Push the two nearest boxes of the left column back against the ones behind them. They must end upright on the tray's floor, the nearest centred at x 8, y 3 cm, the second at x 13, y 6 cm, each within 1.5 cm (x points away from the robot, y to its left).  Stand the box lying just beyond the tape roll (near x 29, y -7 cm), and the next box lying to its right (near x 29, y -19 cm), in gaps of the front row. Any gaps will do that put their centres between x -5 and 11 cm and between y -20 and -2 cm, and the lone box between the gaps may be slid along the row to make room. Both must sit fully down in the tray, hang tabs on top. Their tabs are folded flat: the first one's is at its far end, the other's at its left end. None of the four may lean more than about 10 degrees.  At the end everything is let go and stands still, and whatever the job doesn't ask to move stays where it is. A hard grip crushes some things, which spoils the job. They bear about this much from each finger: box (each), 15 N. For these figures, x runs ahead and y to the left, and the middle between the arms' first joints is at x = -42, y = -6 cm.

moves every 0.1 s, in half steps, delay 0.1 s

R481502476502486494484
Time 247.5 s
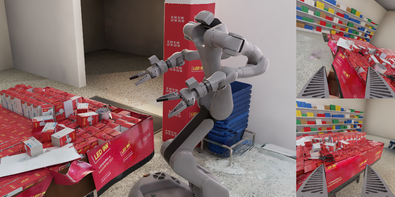C521 R475663758412537471469499595119e633622791 L516660636410534471460468586119e667620703

R462504452505474487484
R467494461503480492494
R462488457504478495486
R457498449506472489484
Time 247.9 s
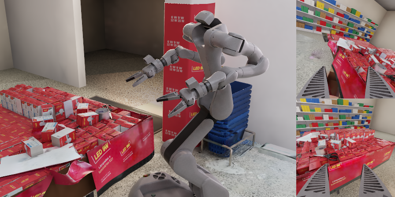C521 R470665751419544461456499590098e619638795 L516660636410534471460468586119e667620703

R463490461504480495493
R463490459504480495485
R466504446505474487484
R469496461505480491493
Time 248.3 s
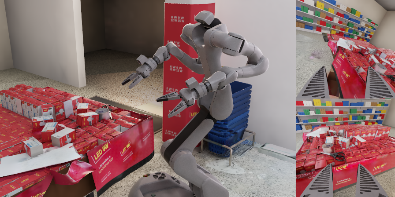C521 R465666742431552450442501581072e594654800 L516660636410534471460468586119e667620703

R474498459506484494484e383506550
R487514440506480489483e369478589
R485518448510480489494e367464593
R492522446512480489488e372462573
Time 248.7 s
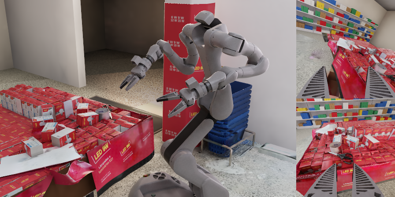C521 R462667732441557442432504573050e569657808 L516660636410534471460468586119e667620703

R500526441512482489486e384464546
R501524443512486491494
R494510468508492496500
R503510469505494498490e453486502
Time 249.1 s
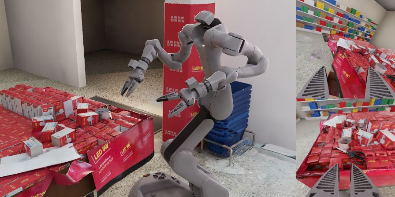C521 R464673721453565440424505565036e550652816 L516660636410534471460468586119e667620703

R522524450506494494490e455490495
R523528442507492492500
R503510469503496497500
R507510469503496497491
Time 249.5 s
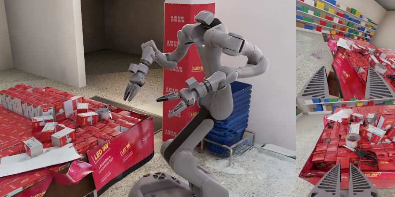C521 R468678712459570441422506562025e541650814 L516660636410534471460468586119e667620703

R526524452506494494491e453482500
R526522445506494494500e445474506
R499508474
R500506477503498499493
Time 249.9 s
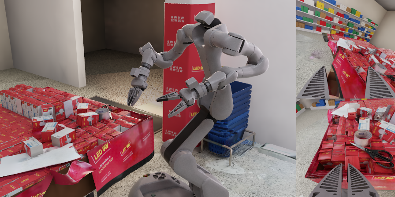C521 R474682703464574442419507559015e534648813 L516660636410534471460468586119e667620703

R512512472504496495493e466482501
R512510472e461474507
R495502483502500501500
R499504485
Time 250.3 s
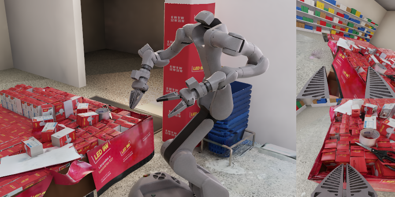C521 R476685698467576443418508557005e528645812 L516660636410534471460468586119e667620703

R503504486503500499500e473480505
R505504487e470472513
R491498495502500501500
R498500493
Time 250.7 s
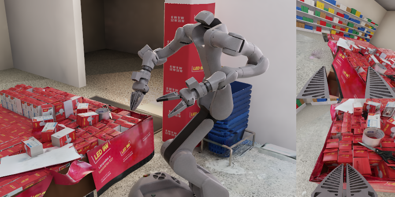C521 R477686695468577444418508557005e525643813 L516660636410534471460468586119e667620703

R503504491
R506506489501498498500e480478510
R504504495e476472515
R489492502
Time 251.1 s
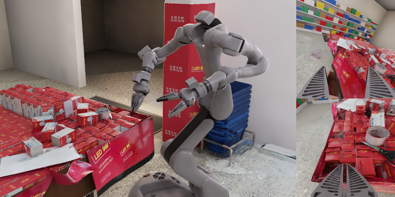C521 R479687693470577444417508556005e522641813 L516660636410534471460468586119e667620703

hold
R503500497
R503502497
hold
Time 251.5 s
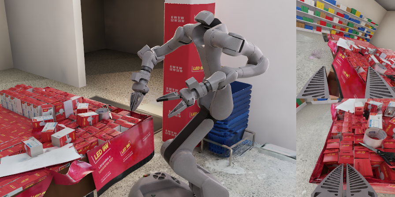C521 R478687694469577444418508556005e521639814 L516660636410534471460468586119e667620703

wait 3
R499526496
R496552492
R496568492
R498570493
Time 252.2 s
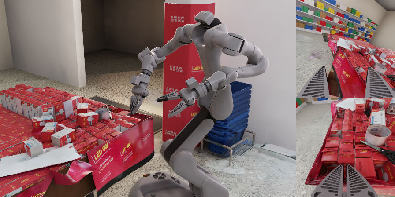C521 R477693692469577444417508556005e523641814 L516660636410534471460468586119e667620703

R496552492
R493534489
R491518490
R490506492
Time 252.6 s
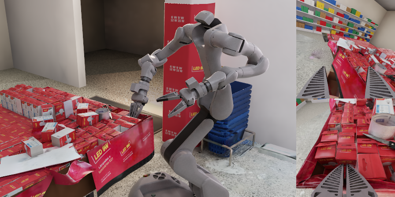C521 R477703690470577444418508556005e526644812 L516660636410534471460468586119e667620703

R491500495
R494500498
R505486504
R514472509
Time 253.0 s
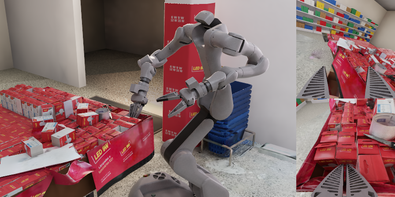C521 R476703689470577444418509556005e526645811 L516660636410534471460468586119e667620703

R531478496
R540492482
R551496471
R551496469
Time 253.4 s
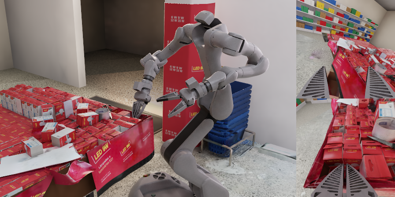C521 R482699687469577444418508557005e527646810 L516660636410534471460468586119e667620703

R537506473
R523514478
R500520483
R490524486
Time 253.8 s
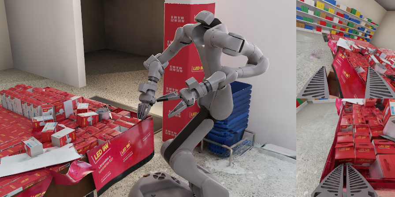C521 R488701682470577444417508556005e529649805 L516660636410534471460468586119e667620703

R484518479
R479512476
R475506470
R475504470
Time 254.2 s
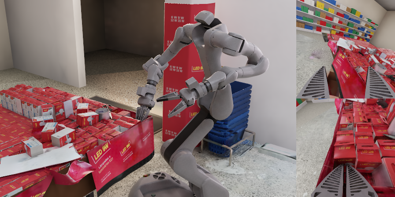C521 R486704678470577444418509556005e528651801 L516660636410534471460468586119e667620703

R483502481
R485500484
R485502484
R483500481
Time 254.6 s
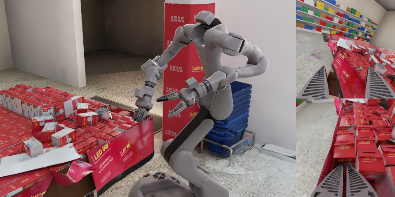C521 R483705674470577444418509556005e526651797 L516660636410534471460468586119e667620703

R489500490
R490500492
R490502492
R488500492
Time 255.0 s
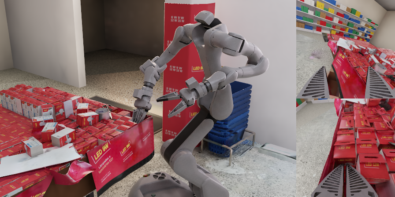C521 R481705671470577444418509556005e525651794 L516660636410534471460468586119e667620703

R490500492
R490500492
R490502492
R491502495
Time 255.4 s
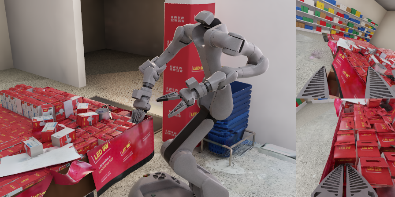C521 R480705669470577444418509556005e524651792 L516660636410534471460468586119e667620703

R494500500
R495500502
R497500503
R497500503
R497500503
R497500503
hold
R499480504
R499462504
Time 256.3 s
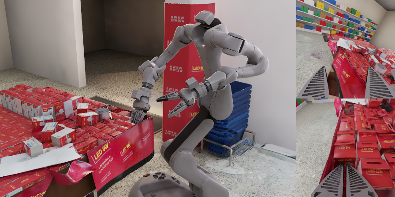C521 R479705669470577444418508556005e524651791 L516660636410534471460468586119e667620703

R503430503
R504408506
R495398509
R485398512499496502500e374376555
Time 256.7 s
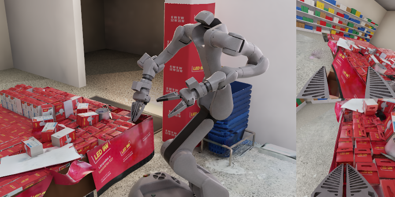C521 R482691670471578444417509555005e518647790 L516660636410534471460468586119e667620703

R418408534503492510512
R385424542506482513512
R386460551511476510518
R384476552511476510513
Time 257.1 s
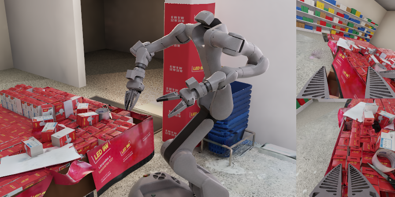C521 R470677676474578444411504546019e501628798 L516660636410534471460468586119e667620703

R388484553512474508518e464426519
R390484554511474506513e464418523
R379474555509474510518
R370470556511472510513e472418513
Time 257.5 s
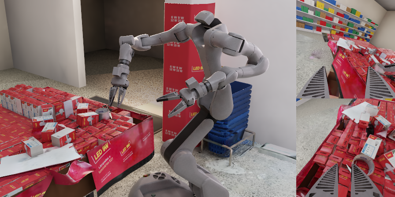C521 R450676685480581445405497530042e494615801 L516660636410534471460468586119e667620703

R368470555511470510518e473424503
R364462556511468512512e474434489
R369462553509468512517
R382466545507472511512
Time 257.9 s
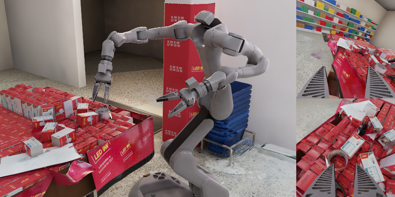C521 R427674697486585449401490509064e490604800 L516660636410534471460468586119e667620703

R405472530506478508513
R426478523504482506508
R452486510502486505507
R470492506501490503500
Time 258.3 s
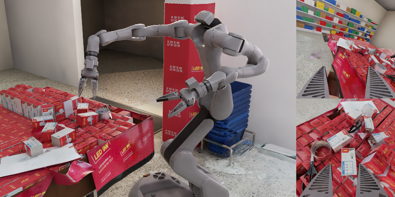C521 R409670705489586451401485494079e486598793 L516660636410534471460468586119e667620703

R489496500
R497498497
hold
hold
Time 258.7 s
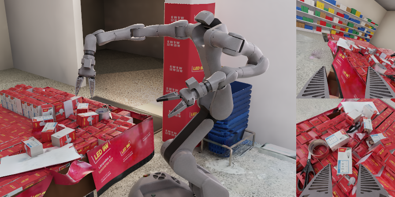C521 R406669705490587451402484491082e486598789 L516660636410534471460468586119e667620703

hold
R499524485501500503500
R498548470
R501560466 Le519494464
R500556470 Le526492452
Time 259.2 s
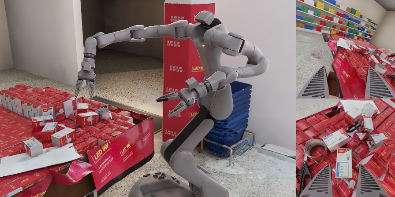C521 R405674702489587451402483491082e486600786 L516660635410534471460468586119e667620703

R499548474 L501502504
R498544476
R499538478500500500496 Le521492454
R500534481 Le524490445
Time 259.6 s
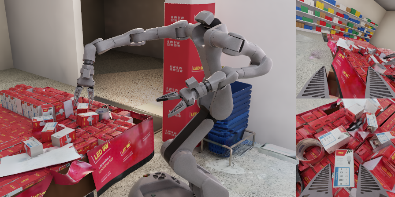C521 R404683697489587451402483491081e486604780 L516660635410534471460468586119e670620698

R501520490500500500495 L499502504
R501510496500500500495
R500504500500500500495
R502504501500500500495
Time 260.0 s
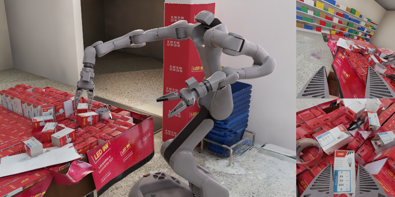C521 R404686695489587451402483491072e486606777 L516660636410534471461468586119e672619693

R502502501500500500495
R502502501500500500495
R499502502501500498495
R499502502501500498495
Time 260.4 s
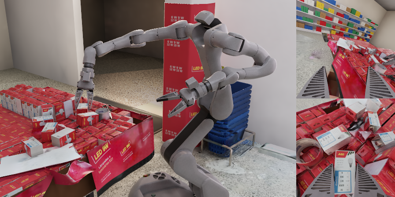C521 R404686695489587451402483491066e486606778 L516660636410534471460468586119e672619692

R501500498500500500495
R503480499496502501509 L480498502504508499500
R503462503492502499500 L458496504507514498500
R508428503482504498500 L422484510513526500495
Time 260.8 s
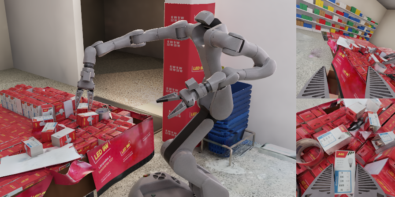C521 R405684695489586450402483492065e487605780 L515661635410536475462467586119e669623688

R510406501476506496500 L400478511516532502495e392646387
R523412500470508496500 L385474514516536503495e360638357
R537426492463508495500 L385474508513538500495
R556460490462508493500 L387470513514536496495
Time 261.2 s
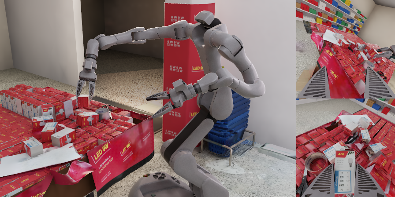C521 R409667693489575435401484498066e488604794 L497660639408539500481455587112e650646668

R564482487464508494500 L386464517513534494495e338528334
R572496481464506494500e559556578 L388460528510532489495e361472313
R575498480462506493500e563556569 L394468528507530481495
R581510480463506491500 L397460538504528476495e364390322
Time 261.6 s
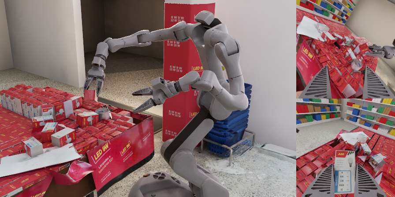C521 R421660688487556418401487507066e498612810 L476656648415544527499445584104e619650637

R578504479462508493500 L402452537500524475495e368350334
R571496479462508493500 L413452531495518473495
R571496479464506494500 L415444531494514475495
R560496481470506496500 L421438525494512481495e369360449
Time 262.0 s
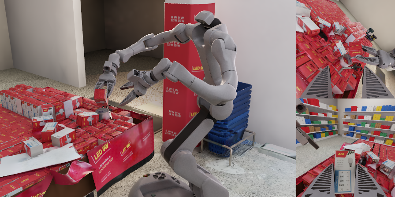C521 R436660683484533407401494515066e509620821 L460653662433560545502441581096e591626610

R548496483474504495500 L429436521496510486495e389376473
R531496490480504495500 L447444505498504493495
R519496494486502497500e521524501 L463456504499502497495
R510498497494500498500 L484480509498504499495e478466496
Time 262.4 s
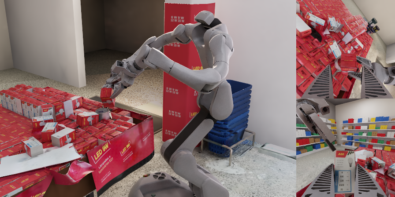C521 R445659680482519403402498518066e516624824 L450646667444567548501442582088e572607604

R503502497 L494488506e493476495
L496490494
R496496499 L497496497
R496496499
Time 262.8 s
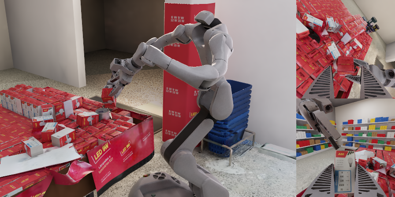C521 R446659680482518403402500518066e517626824 L449644668445568549502442582084e569603604

R496496499
R496496501
hold
hold
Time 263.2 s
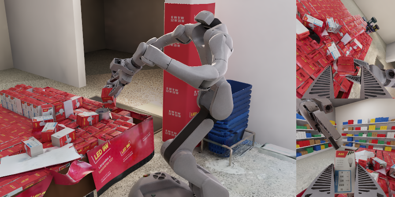C521 R446659680482518403402500518066e517626824 L448644668444567548502443582084e569603604

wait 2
L490514511503498499495
L479528518503498499495
L484524515
L486520516e495480496
L485520514e496474494
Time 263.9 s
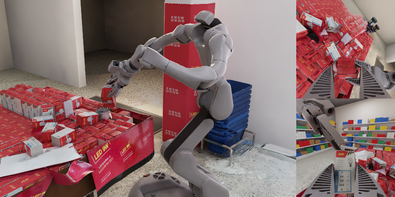C521 R445659680482518403402500518066e517626824 L446648671445568549501442581079e567605605

L479506499
L487504502
L491508507503498499495
L491508507503498499495e494490500
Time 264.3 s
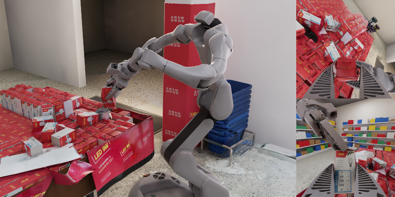C521 R445659680482518403402499518066e517626824 L443650673444567549501442582078e566602605

L489510507500498500495e494488500
L488502498
L490502503
L492506506
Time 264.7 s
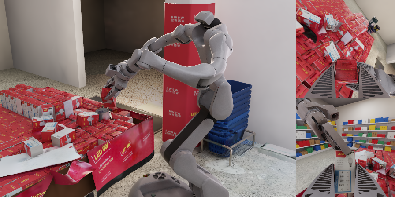C521 R445659680482518403402499518066e517626824 L442652674444568548500442582072e565601605

L491506507
L494504504502500501495
L497500501502500501495
L498500499501500498495
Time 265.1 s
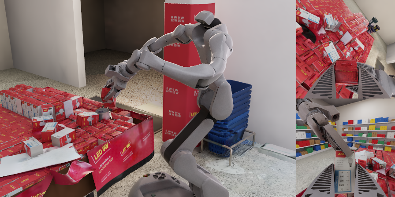C521 R445659680482518403402499518066e517626824 L441653675444567548501442582069e564602606

L500500500501500498495
L499498502502500501495
L499500502502500501495
L500500500500500500495
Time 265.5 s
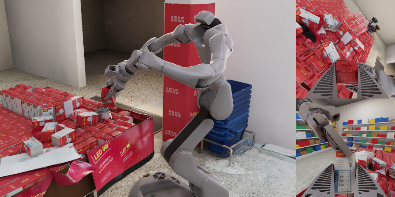C521 R445659680482518403402499518066e517626824 L441653675444567549501442581063e564602606

L500500500500500500495
L500500500500500500495
L500500500500500500509
hold
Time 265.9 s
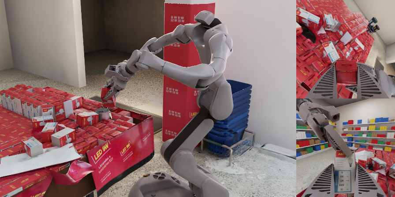C521 R445659680482518403402499518066e517626824 L441653675444567549501442581061e564602606

hold
hold
hold
R502502501500500500527
R502502501500500500527
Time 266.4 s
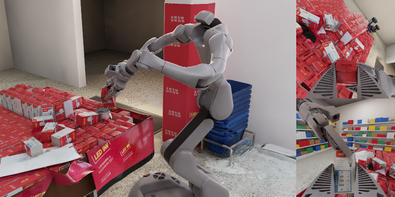C521 R445659680482518403402499518071e517626824 L441653675444567549501442581062e564602606

R500502500500500500515
hold
hold
hold
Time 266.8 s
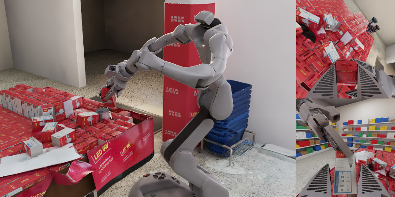C521 R445658679482518403402499518091e517625825 L441653675444567549501442581062e564602606

hold
R502492520
R503482539
R489474562505506498500
R475474576511510493500
R449496554521518488500 L515496493495504502500
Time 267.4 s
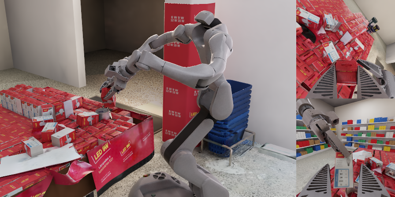C521 R445655688481520404402501520091e518621829 L441653675444567549501442581062e564601606

R429512526526522486500 L531492485490510505500
R435516503529524485500e470500477 L550494484480518508500
R443514493527524484500e460510463 L563500489475524510500
R468532482528522480500 L561510513474526512500
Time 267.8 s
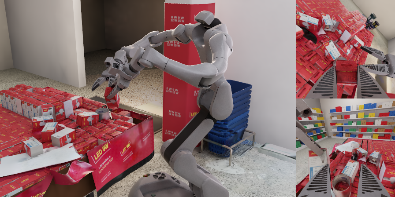C521 R431657693468539413407505536091e515616829 L447652673445569547511450586062e568600604

R473522475528522482500 L556524535474526512500e525492490
R479510465527522484500 L552528550474526512500e515494495
R485512459527520484500 L546522548474524514500
R491514452526520486495 L544522554474526514500
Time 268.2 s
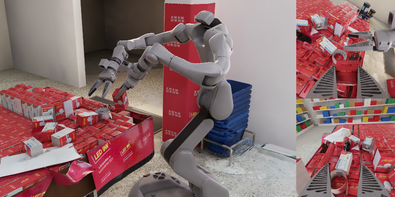C521 R425664689461560430416508554091e504618816 L458655680447572544530468590062e572599602

R497516450527520484495 L548530555473526511500
R498516451527520484495 L548528557474526512500
R497514450526520486500 L546526557476526513500e489494502
R497510454521516488500 L545532546480522510500e494492500
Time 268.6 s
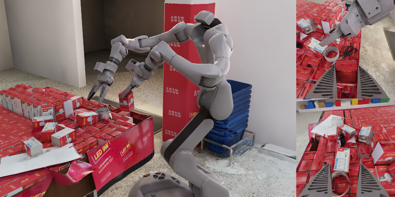C521 R423669682459576450427506569084e494618793 L468661691448576540548487587062e571601603

R500504460518512491500 L534524531483516511500
R499502474513508494500 L523522519488510509500
R500498481508504496500e485466469 L520520516494506504500
R499498491e489474494 L511512506e501490498
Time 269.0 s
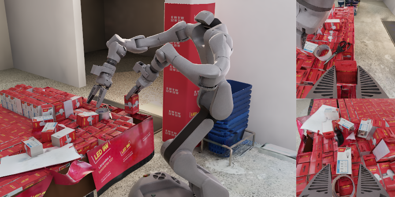C521 R423672677461584463434502575084e490614776 L474666697448576538557499582062e570601603

R491484495 L504506501e499486497
R496492499 L494494494
L495496496
L496498499
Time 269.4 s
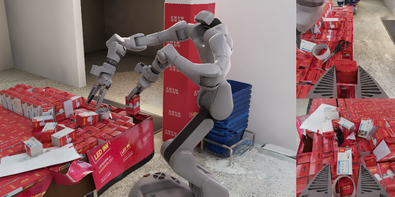C521 R422671676460584464434501575084e488612776 L475668698448577538558499582062e570600603

L496498499
hold
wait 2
R493520491497500501500 L500516500
R483540481 L500532500
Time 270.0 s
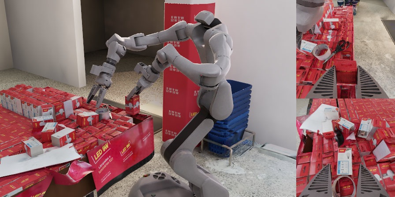C521 R422671675460584463434501575084e488612775 L474668697447576537558500582062e570600603

R481550483497500501495 L506544502
R483544481497500501495 L506546502
R484540486 L506550502e504512501
R484534486 L504552501e504512501
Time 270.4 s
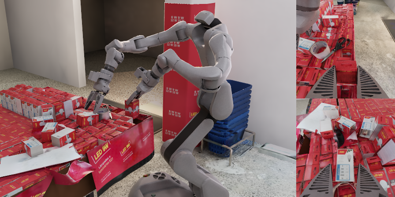C521 R419680672460583462434502575078e490614773 L475676698447576537558500581062e571603604

R486528486 L499546496
R489520490 L501542496501498496500
R490514492 L505538498
R491508495 L500522500
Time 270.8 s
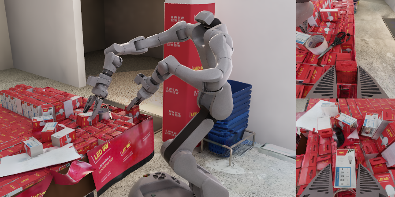C521 R417685669460583462434503575078e490615770 L474684697448577537558500582062e572606604

R492504497 L503518503
R492504497 L502518501
R492504497 L502520501
R492504497 L503516499
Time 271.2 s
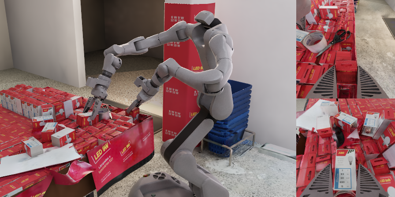C521 R416687669460583462434503575078e491615769 L474688697448577537558499582062e572607604

R492502497 L503514499
R492502497 L502514501
R494502498 L501516498
R494502498 L501514498
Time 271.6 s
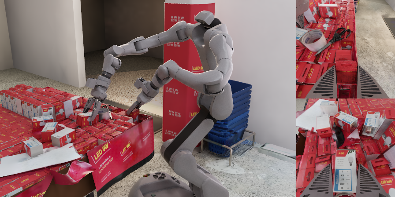C521 R416688668460583462434503575078e491615768 L474690697448577537558499582062e573608605

R494502500 L502510501
R496500501 L502506501
R496498501
R496498501
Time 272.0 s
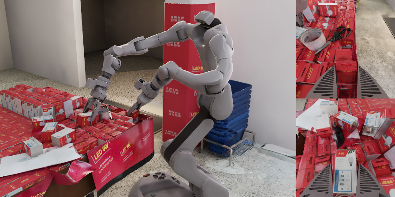C521 R415688668460583462434503575078e491615768 L475691697448577537558499582062e573609605

R496498501
hold
hold
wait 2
R500500500500500500495 L500500500503500499514
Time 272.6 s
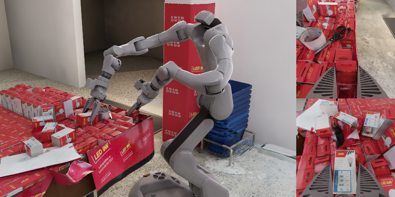C521 R415688668460583462434502575078e491615768 L475691697448577537557499582062e573609605

R500500500500500500495 L500500500503500499509
R500500500500500500495 L503500503
R500500500500500500495 L506500506
R500500500500500500495 L505500504
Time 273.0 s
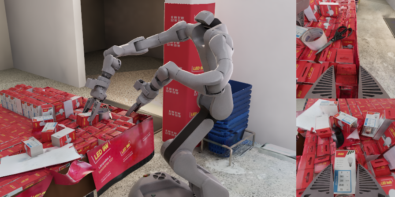C521 R415688668460583462434502575070e491615768 L474691696448577537557499582070e573609605

R500500500500500500495 L505500504
R500500500500500500495 L504500506
R500500500500500500495 L504500506
R500500500500500500509 L505500504
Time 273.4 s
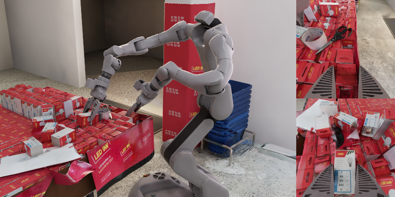C521 R415688668460583462434502575067e491615768 L474691696448577537557499582070e573609605

R498482499495498502500 L505484504
R498464499492494504500 L504470506
R495438502487490506500 L494446494500498500505
R495416502484486509500 L483430481502496501505
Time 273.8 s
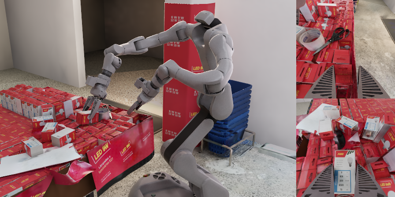C521 R415683667459581457431504573067e490615772 L476688698449577539558496582071e573607604

R505418510480482514500 L469426468509492499505
R516430514478480515500 L461434454515486495500
R532458522476480515500 L454442443517480493500
R537474526476480515500e541534606 L452444443520480492500
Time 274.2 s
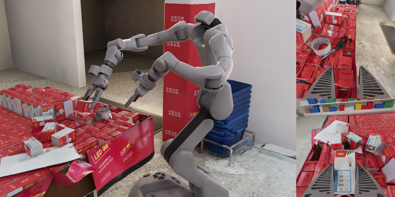C521 R418667667459569440422507562067e491615788 L472675694450575543552487584075e574601602

R547490529476478513500e552536604 L452446443520480492500
R553504530477478511500 L451444442520480492500
R553504530476480513500 L452444445522482493505
R551498529476480513500 L452446443522482493505
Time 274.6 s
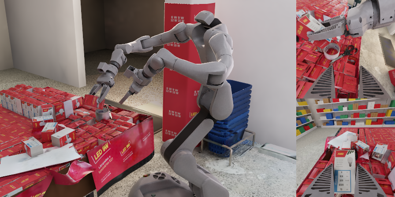C521 R427662671463552423412507547067e500620807 L464664686449571549540470586076e576596601

R553498530476480513500 L455448442520480492500
R549496528476480513500 L454446443520480492500
R550498526476480513500 L456446444518482491500
R548500526478480513500 L457446447520482492500
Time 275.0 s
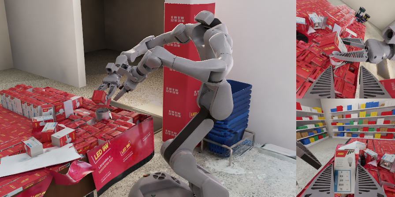C521 R437659675472534410405504531067e510623820 L456654676448566553527454584079e576593600

R543504524481484510500 L463452455517484493500
R536504519485486507500e528524510 L469464461513488494500
R523504512490490505500e520520503 L478476473508492496500
R516508510493494502500 L484482479503494499500
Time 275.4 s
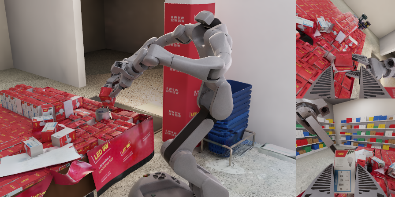C521 R445658679481520404402500520067e517625824 L450645669446562556517443580079e574590600

R507504505 L492492487
R501504503 L494496492
L498500495
L498500495
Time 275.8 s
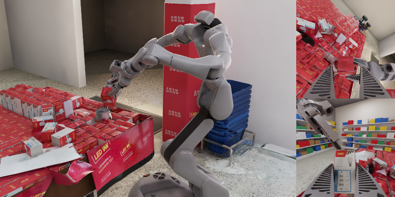C521 R446658679482517403402500518067e518627824 L449644668445562556516442580079e573589600

L498500493
L498500493
L498500495
L499500496
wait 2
L490512511501498498500
L480524520
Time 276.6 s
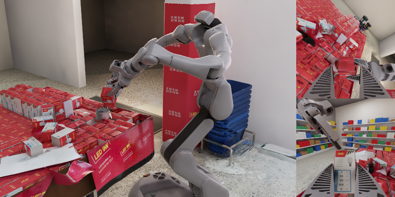C521 R446659679482517403402500518067e518627824 L448644668445563555515442580079e573589601

L483516519503498499500
L485516514502498501496
L483518513
L484520515
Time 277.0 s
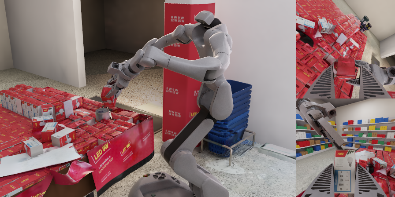C521 R446659679482517403402500518067e518627824 L445647671445562555514442580077e570591602

L490512511
L492510510
L491512507
L491512507
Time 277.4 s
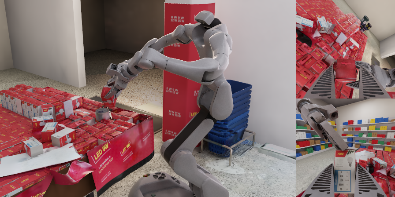C521 R446659679482518403402500518067e518627824 L443650673445562555514441580075e568593603

L491510507
L491510507
L491510507
L493508508
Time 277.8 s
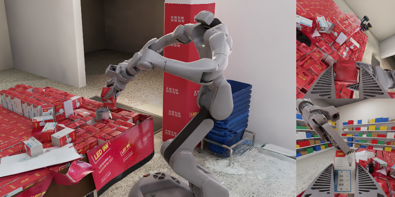C521 R446659679482518403402500518067e518627824 L442651674445562555514441580075e566594603

L496506505500498500495
L497504501500498500495
L499502502501500498495
L499502502501500498495
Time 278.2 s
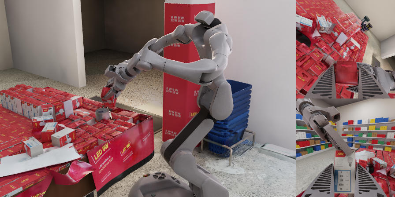C521 R446659679482518403402500518067e518627824 L441652675444562555513442580070e566594604

L499500502500500500495
L501500503500500500495
L501500503500500500495
L501500503502502501495
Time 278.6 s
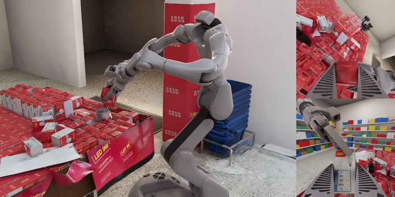C521 R446659679482518403402500518067e518627824 L441652675445563555513442580064e566594604

L501500503502502501495
L501500503500500500509
hold
hold
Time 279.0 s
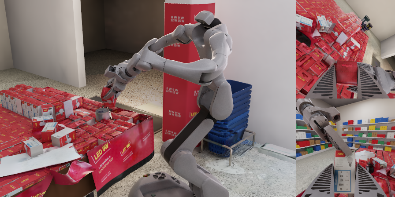C521 R446659679482518403402500518067e518627824 L441653675445563555513442580064e566594604

hold
hold
R500500500500500500525
R500500500500500500525
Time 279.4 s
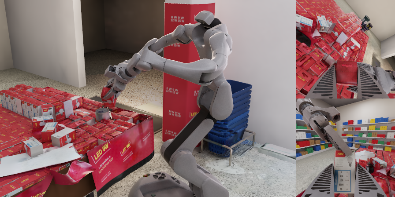C521 R446659679482518403402500518072e518627824 L441652675445562555513441580064e566594604

R500500500500500500514
L499500496
hold
hold
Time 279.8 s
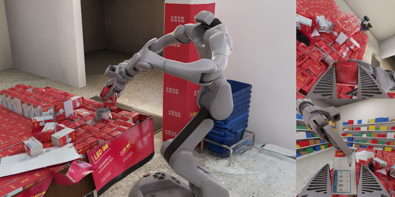C521 R446659679482518403402500518091e518626825 L441652675445562555513441580064e566594604

hold
R504490518
R508482537
R500470566504500499500
R495462585507500498500
R475470576515498499500 L518494491495506502500
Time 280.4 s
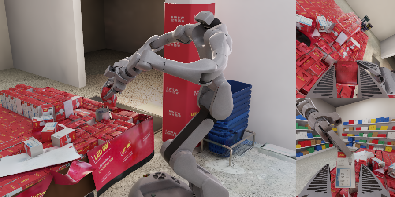C521 R448654688483519403401500517091e520621830 L441653675445563555513441580064e566594603

R458482557522496497500 L538490482490510505500
R458484536516498497500e487488495 L562496482480516508500
R469484523509500499500e493500495 L581506488473520510500
R493508513 L588520508471522511500
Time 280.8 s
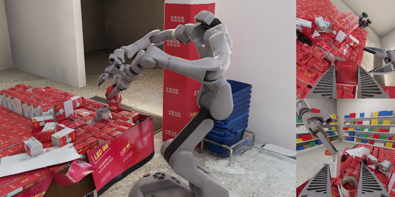C521 R442649698486529405401499515091e519614833 L450651673446565554523450584064e572592601

R496506505 L587532523471524511500
R497502503 L587538531471524511500
L586538533473524511500
L584538532473522511500
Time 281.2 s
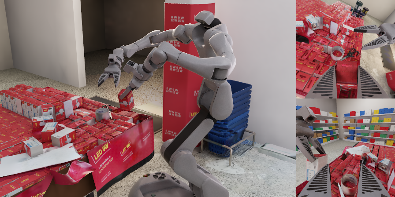C521 R442650699486531406401500514091e519615832 L467656677449571548541471587064e582590599

L583538534473522510500
Re505514498 L570538525478516507500
Re506516496 L558538516483512507500
R506516500 L537530509490508505500
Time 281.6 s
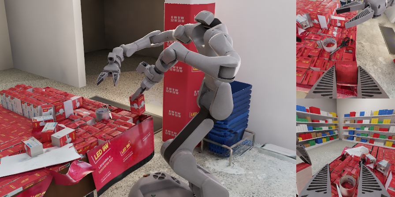C521 R441649699486531406401499515091e519615832 L482663683451576543554488584064e588589598

L525522507495504502500e516514502
R496492499 L509510503e508514501
R498494499 L509514503
L502506501
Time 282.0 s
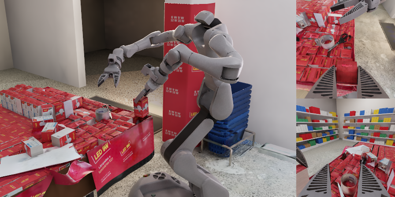C521 R441650699486531406401500515091e519616832 L487666684450576541556492583064e592590598

hold
hold
hold
hold
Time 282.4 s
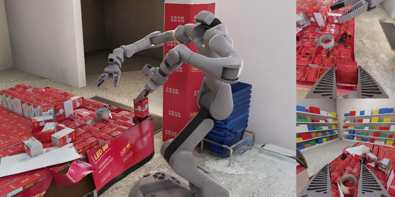C521 R441650699486531406401500515091e519617832 L487666684450577541556492583064e592590598

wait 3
L498516499
L498532499503500499500
L501542503
L499544497
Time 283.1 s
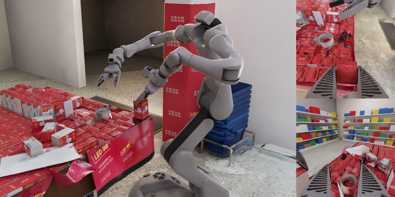C521 R441650699486531406401500515091e519617832 L486670685450576542556492582064e592592598

L498546499503500497500
L499548504e500542506
L498552506e499548508
L509564512504500495500
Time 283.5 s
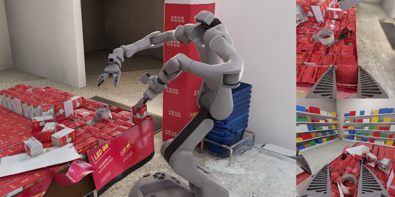C521 R441650699486531406401500515091e519617832 L485679684450576542556491582064e592597599

L505556510504500495500
L498542506
L496532505
L497518503
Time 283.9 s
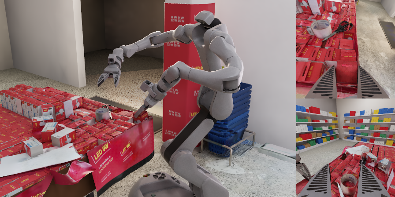C521 R441650699486531406401500515091e519617832 L486689686452576543556489582064e591603600

L499516502503498499500
L497518501e504522506
L499518502e502524505
L503520503
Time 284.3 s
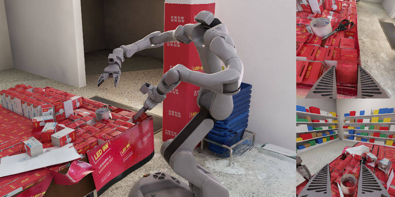C521 R441650699486531406401500515091e519617832 L485692686452576544556488582064e591605601

L502516501
L500514500
L497512501503500499500
L497512501
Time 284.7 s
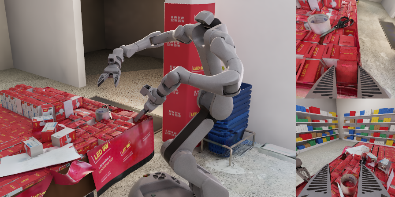C521 R441650699486531406401500515091e519617832 L486695686453576544556487582064e591608601

L496506499
hold
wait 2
L499502497500500500514
L501502498500500500506
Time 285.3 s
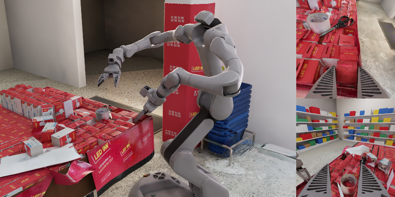C521 R441650699486531406401500515091e519617832 L485696687453576545556487582066e591608601

hold
L503500503
hold
hold
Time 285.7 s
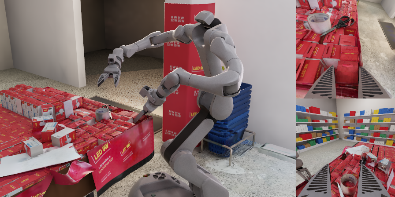C521 R441650699486531406401500515091e519617832 L485696686452576544556487582070e591608601

hold
L506474494
L510448489
L513428475498500499505
L515422459497500501505
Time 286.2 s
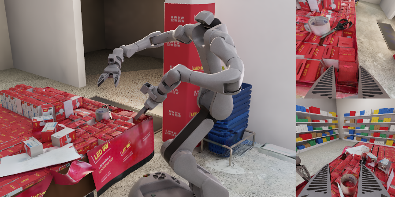C521 R441650699486531406401500515091e519617832 L487689686454576546556485582070e593603600

L518416445495500502509
L526414439495498502507e560426498
L513448458e542462502
L523510489
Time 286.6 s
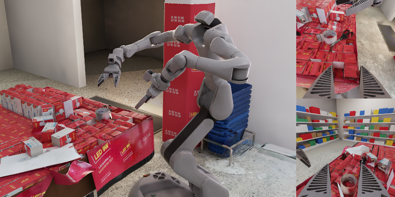C521 R441650699486531406401500515091e519617832 L490671677451575544556488582079e601590599

L507508498
hold
hold
hold
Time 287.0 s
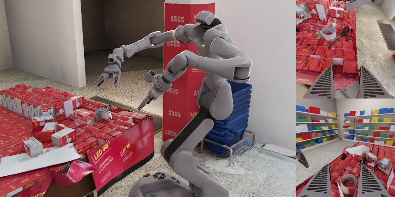C521 R441650699486531406401500515091e519617832 L492673676453576544555486582079e603589599

hold
hold
hold
hold
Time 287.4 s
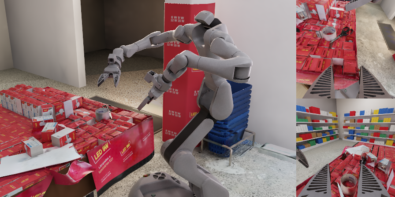C521 R441650699486531406401500515091e519617832 L492672676453576544555487582079e603589599

hold
hold
hold
hold
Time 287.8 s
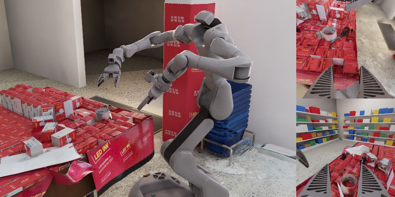C521 R441650699486531406401500515091e519617832 L492672676453576544555487582079e603589599

hold
hold
hold
hold
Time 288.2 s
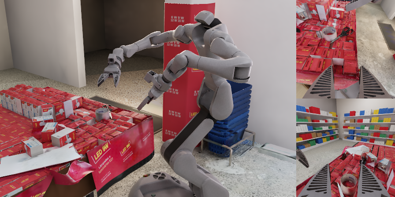C521 R441650699486531406401500515091e519617832 L492672676453576544555487582079e603589599

done
